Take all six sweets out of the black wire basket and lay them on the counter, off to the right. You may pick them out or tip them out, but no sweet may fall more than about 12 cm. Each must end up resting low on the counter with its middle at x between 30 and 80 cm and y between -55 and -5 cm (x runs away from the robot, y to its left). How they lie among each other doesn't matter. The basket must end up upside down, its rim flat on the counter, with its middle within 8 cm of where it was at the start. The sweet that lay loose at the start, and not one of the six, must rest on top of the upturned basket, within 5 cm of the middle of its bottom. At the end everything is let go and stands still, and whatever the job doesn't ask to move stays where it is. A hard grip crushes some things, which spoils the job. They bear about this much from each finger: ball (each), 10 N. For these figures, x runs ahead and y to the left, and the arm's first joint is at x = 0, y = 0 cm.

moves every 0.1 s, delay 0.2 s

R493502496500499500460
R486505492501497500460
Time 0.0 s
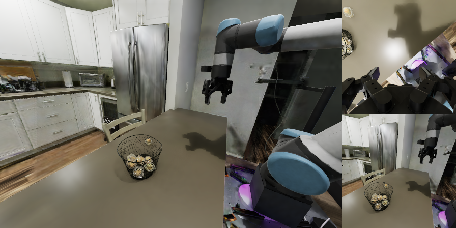C519 R554529374501600498593500537085

R468511482502493499460
R452516473503489498490
R434522463504482497470
R422526455505477496486
R413530450506472495500
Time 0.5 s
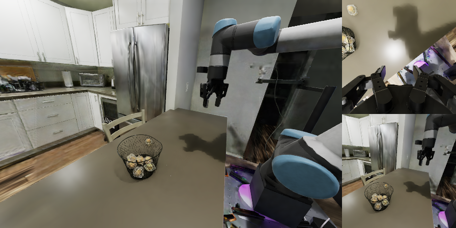C519 R546532370502600500590498543045

R408532446507468494500
R405533444508466493500
R404534444509464493500
R404535444509463493500
R404537444509463493500
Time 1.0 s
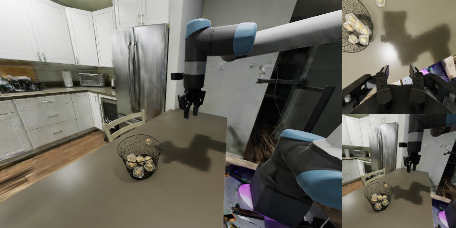C519 R519540356507599508572489568045

R405540446508465494500
R405543447507467494500
R409544450506472495500
R414545453505476496500
R425542460504483497500
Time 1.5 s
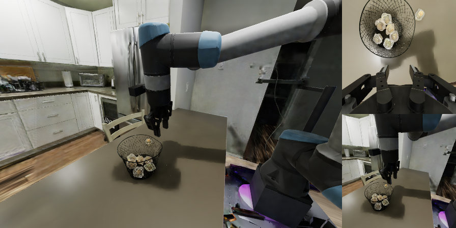C519 R491551340508598519542479588045

R435539466503489498500
R450532474502494499500
R462525480501497499500
R476517487
R486511492
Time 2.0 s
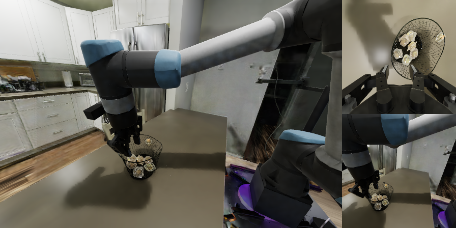C519 R470562330507597524529475592045

R493507495
R498504497
R500503498
R501502498
hold
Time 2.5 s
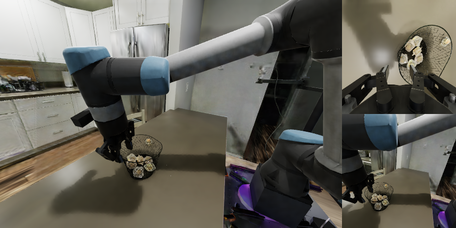C519 R467565328507597524529475592045

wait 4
R501506503
R502513505
R504526508
R505538512
R505542513
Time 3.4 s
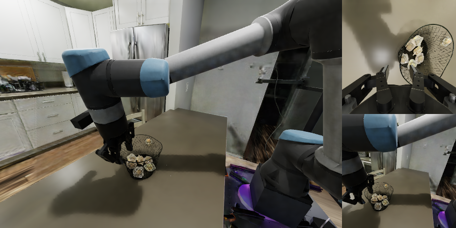C519 R467566327508597524528475593045

R505542513
R504536511
R504530509
R503521507500500500460
R502513505500500500460
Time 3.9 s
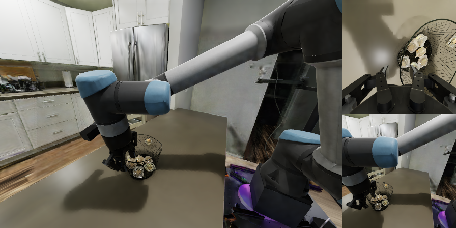C519 R468578330507597524528475593045

R501508504500500500460
R501505503
R501503503500500500465
R501503503500500499481
R500502502500500499494
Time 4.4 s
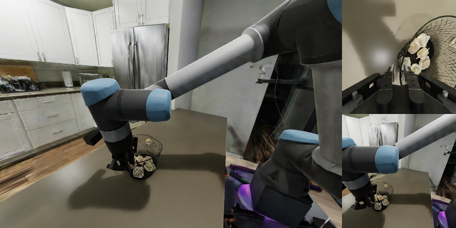C519 R469581331507597524528475593012

R500502502500500499494
R502492503500500499495
R503483505
R506467509
R508453514
R508452515
R507455514
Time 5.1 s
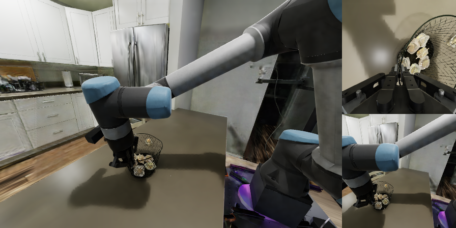C519 R470577333509597524528474593005

R505467511
R503477507
R501485504
R499489502
R499492501
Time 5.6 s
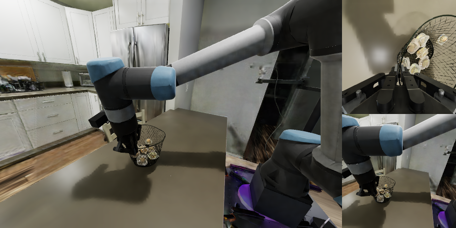C519 R472568336509597524528474593005

R498493501
R499495501
R499498500
hold
hold
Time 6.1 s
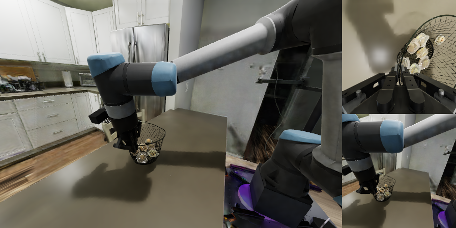C519 R472566337508597524528475593005

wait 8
R505497505497500501495
R510493510494500502495
R522483525487501504495
R532474538480502507495
R545465554473503509495
R554460567467503512495
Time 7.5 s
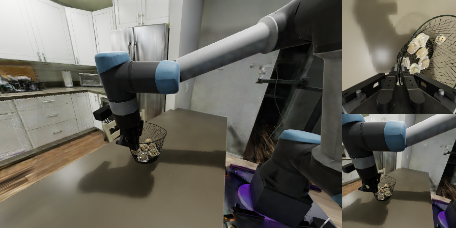C519 R474564339507598519529480594005

R560459576464504513495
R564460582463504514495
R565464586463504515495
R566467588463504515495
R566473590463504516495
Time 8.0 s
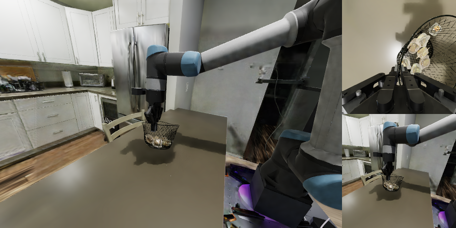C519 R491553362496598482533518593005

R567478592463504516495
R566487593464504516495
R566495594464504516495
R564505595464504516495
R563513595464504517495
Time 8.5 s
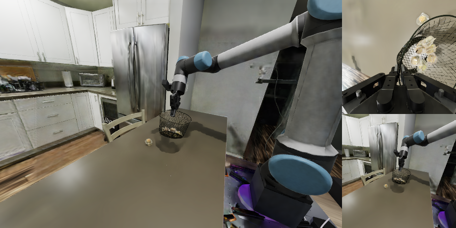C519 R511547389481583447530556577005

R557519590464504517495
R551522584464503517495
R543518573466503516495
R536512564469502514495
R528506553473502512495
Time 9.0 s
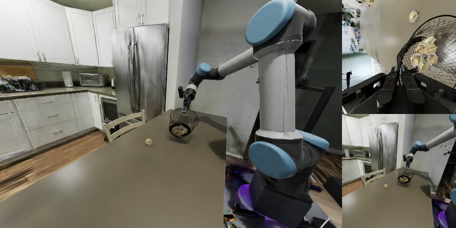C519 R528553416469553421521585549005

R522501544477501511495
R517499537480501509495
R514497532482501509495
R513497528483501508495
R512497526483501507495
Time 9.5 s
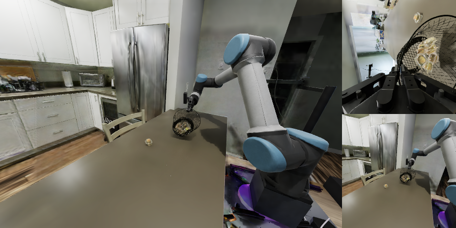C519 R535555430463527411511596525005

R511498525484501507495
R510499524484501507495
R510500523484500507495
R509500522484500507495
R509501520484500507495
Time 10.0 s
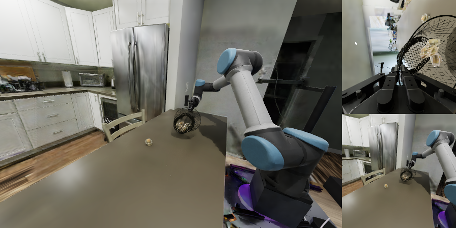C519 R538554437461509408504600508005

R508501519484500507495
R506501516485501507495
R505501513485501507495
R504500510487501506495
R503500507489501505495
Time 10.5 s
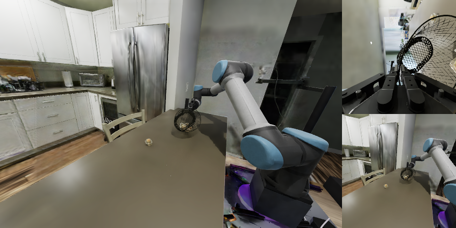C519 R540555442462491408497600492005

R502500506492500504495
R501499504494500503495
R501499503496500502495
R501499502497500501495
R501499502
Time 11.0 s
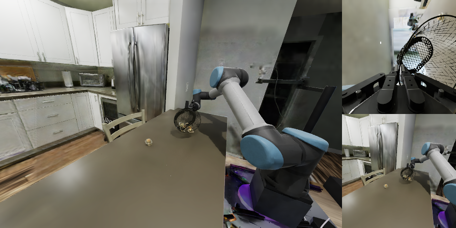C519 R540555444462481409492598482005

hold
hold
hold
hold
hold
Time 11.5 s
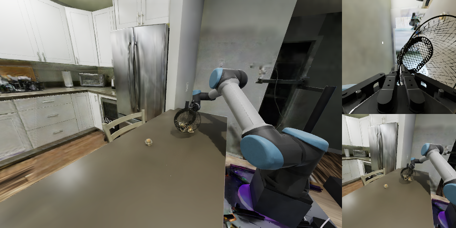C519 R540555444462479410492598481005

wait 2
R497494495
R494487490
R483480473
R473473457
R460474436
R450476421
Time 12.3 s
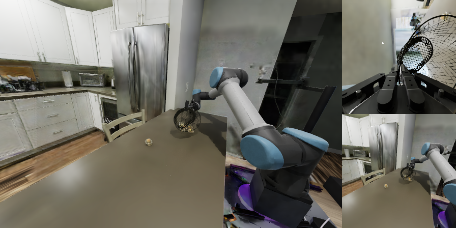C519 R539552441462479410492598480005

R444481409
R440485402
R438489399
R437492397
R437495396
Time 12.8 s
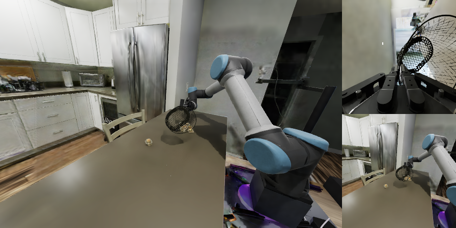C519 R523546417462479410492598480005

R437497396502499500495
R438499395
R438500395
R438501395
R438501395
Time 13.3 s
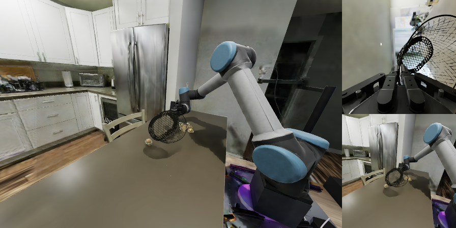C519 R504545387462480410492598481005

R438502395
R438503395
R439506397
R440509398
R445514407
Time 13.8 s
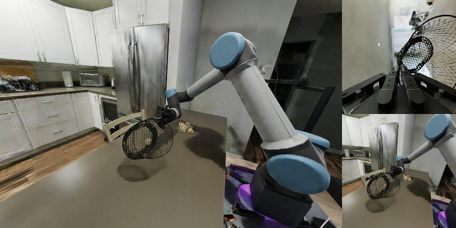C519 R485546356462480410492598482005

R450518415
R461524433
R471528449
R484528473
R495526493
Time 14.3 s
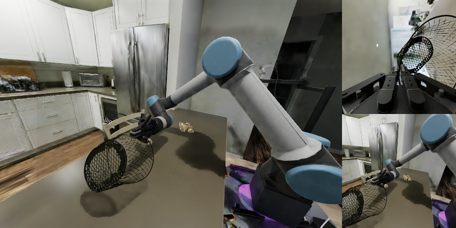C519 R470551332462480410492598482005

R503522509
R508518520
R512516527
R514515531
R515514533
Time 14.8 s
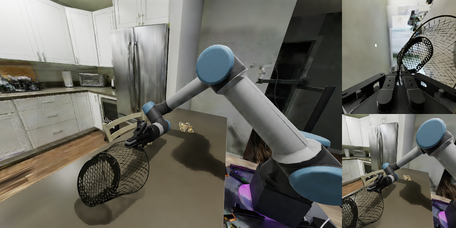C519 R469557332462480409492598482005

R516514534501499499495
R516515535503499499494
R516516535504500498494
R515519535505500498493
R515520535505500498492
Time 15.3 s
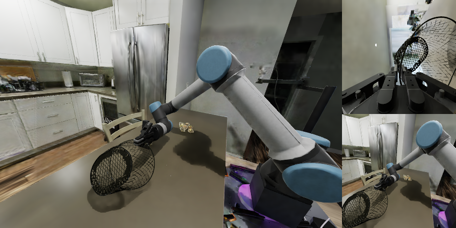C519 R474562342463481409493598483008

R513520530505500498491
R511518526505500498490
R507514518504500498489
R505509511502501499488
R502505506501501499487
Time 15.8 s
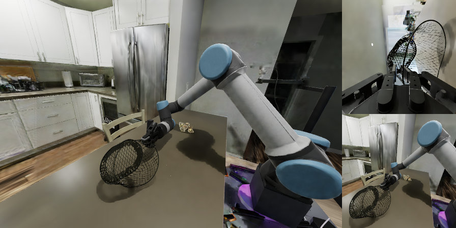C519 R478567352463487408495599488013

R501503502501501500485
R501502501501500500485
R500501500501500500485
hold
hold
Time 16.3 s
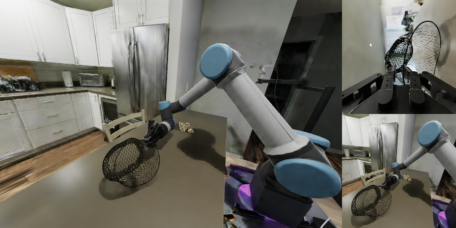C519 R478568353463488408495599489015

hold
hold
R503503505502501500521
R505505511503501499521
R507509515507501497540
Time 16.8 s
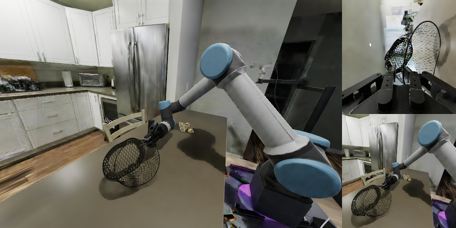C519 R478568353463488408496599489015

R508513518510500496540
R507515516513500495540
R506516514515500494537
R505520511516500494540
R504524509516500493529
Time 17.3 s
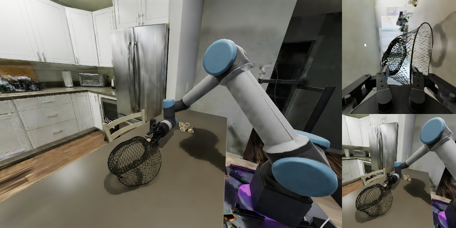C519 R480572358462497407499600498055

R504527508515500494527
R504530507514500494519
R504529508514500494506
R504527508514500494500
R505521509515500494500
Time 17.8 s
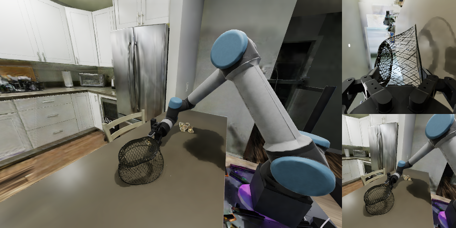C519 R481580361463514408505599513084

R505516509516500494500
R505510510516501494500
R505507511516501494500
R506503513512501495500
R506500514508500497500
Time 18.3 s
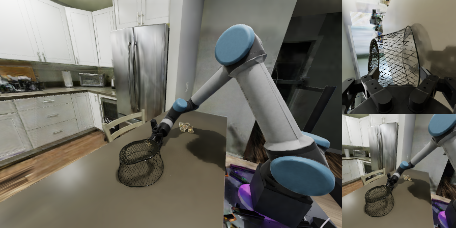C519 R482586364465531412511595529084

R507497515505500498500
R507496515
R505496511
R503496508
R502496505
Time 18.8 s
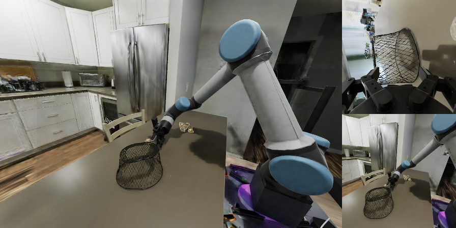C519 R484586368465538414514593535084

R501497502
R500497501
R500497501
R500498500
hold
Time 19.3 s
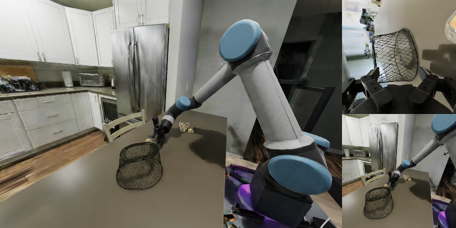C519 R485586369465538414515592535084

hold
hold
hold
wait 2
R501496504501501499477
R502492508503502498477
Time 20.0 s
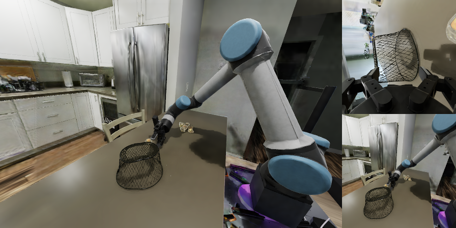C519 R485585369465538414514592536084

R501487515509506492477
R500483521514510487490
R496484526521515480487
R493484529525519476500
R489487530529521473500
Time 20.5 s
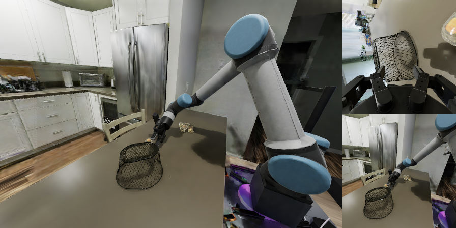C519 R485582373464548420522588542061

R487490530531523472500
R485493530532523471500
R484495530532524471500
R482498530533524471500
R481499530533524472500
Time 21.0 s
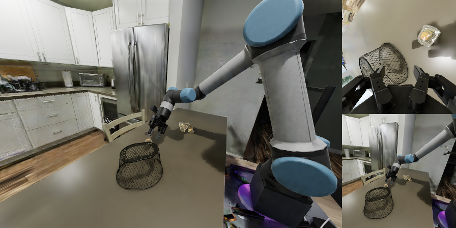C519 R482579382469579447555560557062

R480502529532523473500
R479504528531521474500
R480506525527518477500
R481507523523516480500
R484507518518512485500
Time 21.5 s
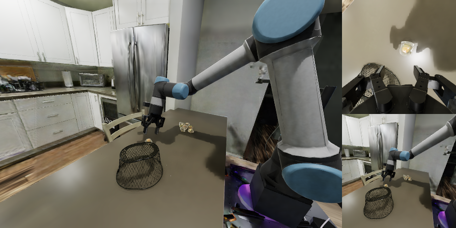C519 R477580391487598482581521555062

R486507514513509488500
R490506509509506492500
R493505505505504495500
R496504502502502497500
R498503500
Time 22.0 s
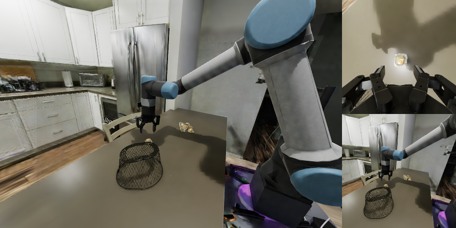C519 R473581396499600499588501548062

R499503499
R499502499
R499502499
R499501499
hold
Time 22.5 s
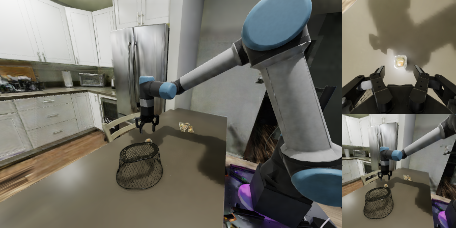C519 R472582396500600500588500547062

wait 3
R502507500501501501500
R503514500
R504527500501503501500
R506538500500503500500
R505540500
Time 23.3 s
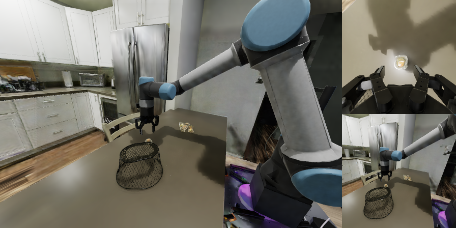C519 R472583396500600500589500546062

R504539501
R504533501
R503528501
R503519501500501500473
R503513501500501500473
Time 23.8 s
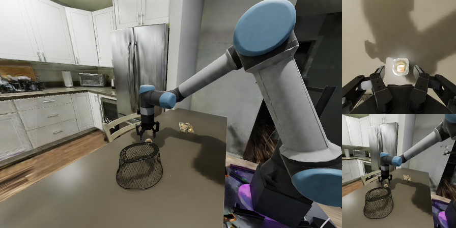C519 R473594396500600500589500545062

R502508501500501500473
R502505501
R502503501500500500483
R502502501
R502494501
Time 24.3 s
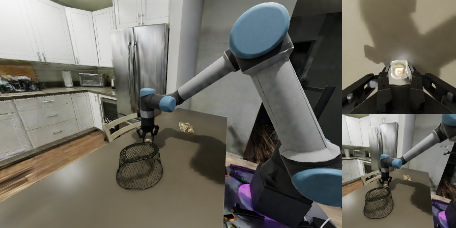C519 R473597396500600500590500544035

R501487501
R501470500
R500454500
R499440497
R498430494
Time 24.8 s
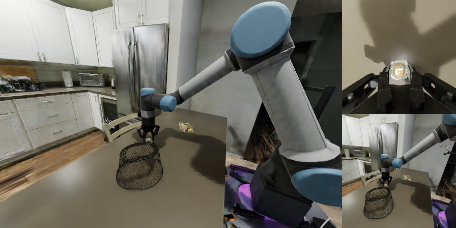C519 R474595396500600500590500544035

R498428485
R498427477
R498435471
R498442468
R497454471
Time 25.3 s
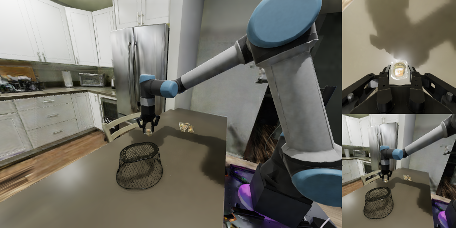C519 R474578393501600500590500544035

R497463475
R497474483
R498482489
R498487493
R498490496
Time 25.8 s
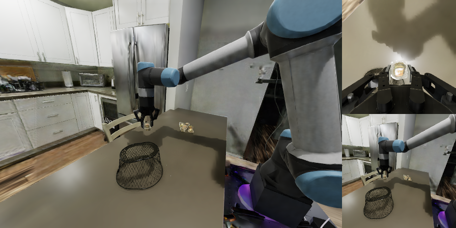C519 R474566386501600500590500544035

R498491497
R498492498
R498493498
R498495498
R499497499
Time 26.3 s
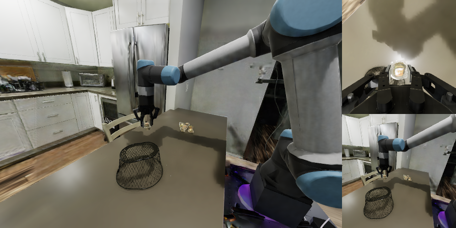C519 R474564385500600500590500544035

hold
hold
hold
hold
hold
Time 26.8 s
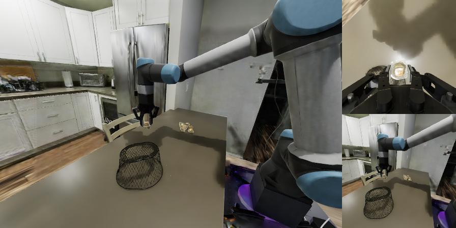C519 R473563385500600500590500544035

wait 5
R500502493
R500502486
R500501468
R500500452
R500499435
R500498424
R500498419
R500499418
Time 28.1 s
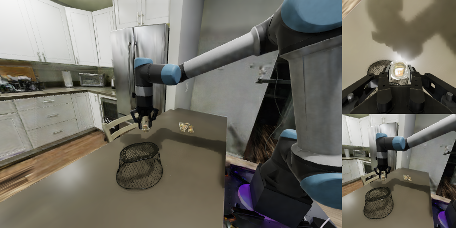C519 R473564372500600500590500544035

R500504428
R501509438
R501513455
R501515468
R501515480
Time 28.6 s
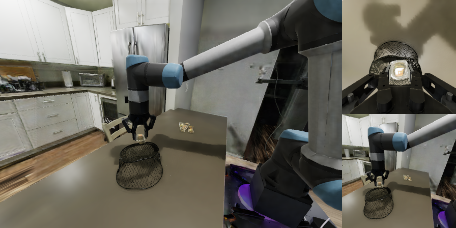C519 R473565351500600500590500544035

R500515488
R500512493
R500508496
R501505498
R501503498
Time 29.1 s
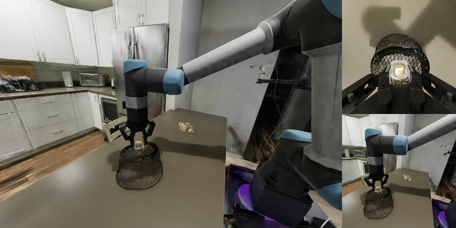C519 R473569347500600500590500544035

R501503498
R501502498
R501502499
hold
hold
hold
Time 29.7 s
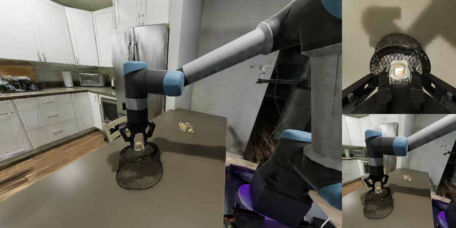C519 R473570346500600500590500544035

hold
R499499500500500500540
R499499500500500500540
R499499500500500500540
R499499500500500500540
R499491500500500500540
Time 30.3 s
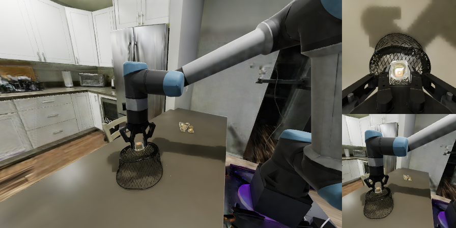C519 R473570346500600500590500544040

R499483500500500500525
R502466499500500500510
R505450498500500501510
R509443495
R512440494
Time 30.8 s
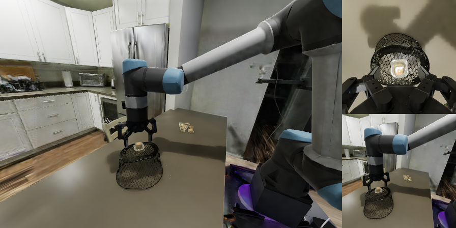C519 R474566346501600500590499544084

R512449493
R512458493
R509471495
R506481497
R503488498
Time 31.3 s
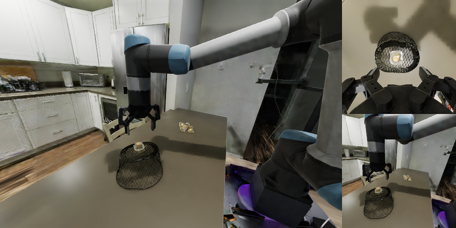C519 R477552344500600500590500544084

R501492499
R500495499
R499497500
hold
hold
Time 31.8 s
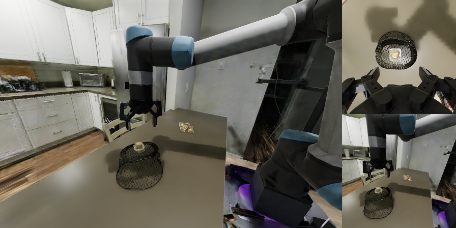C519 R478548344500600500590500544084

hold
R500502500
R500502500
R500502500
R500502500
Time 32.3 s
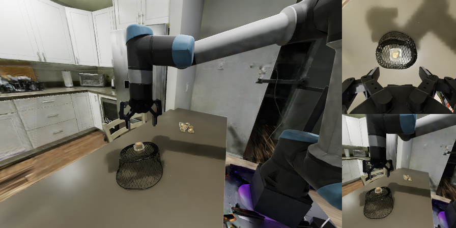C519 R478548344499600500590501544084

R500502500
R500502500
R500502500
hold
hold
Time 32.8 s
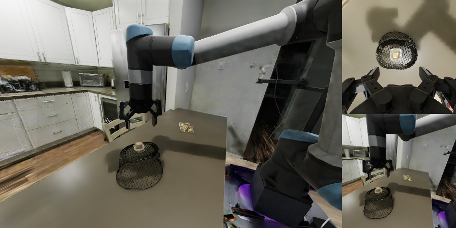C519 R478548344499600500590501544084

hold
hold
hold
hold
hold
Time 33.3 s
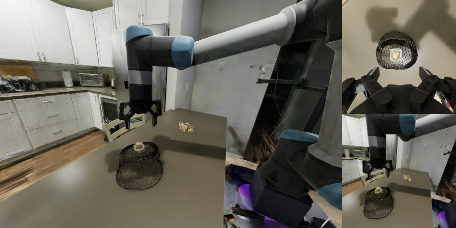C519 R478549344499600500590501544084

done
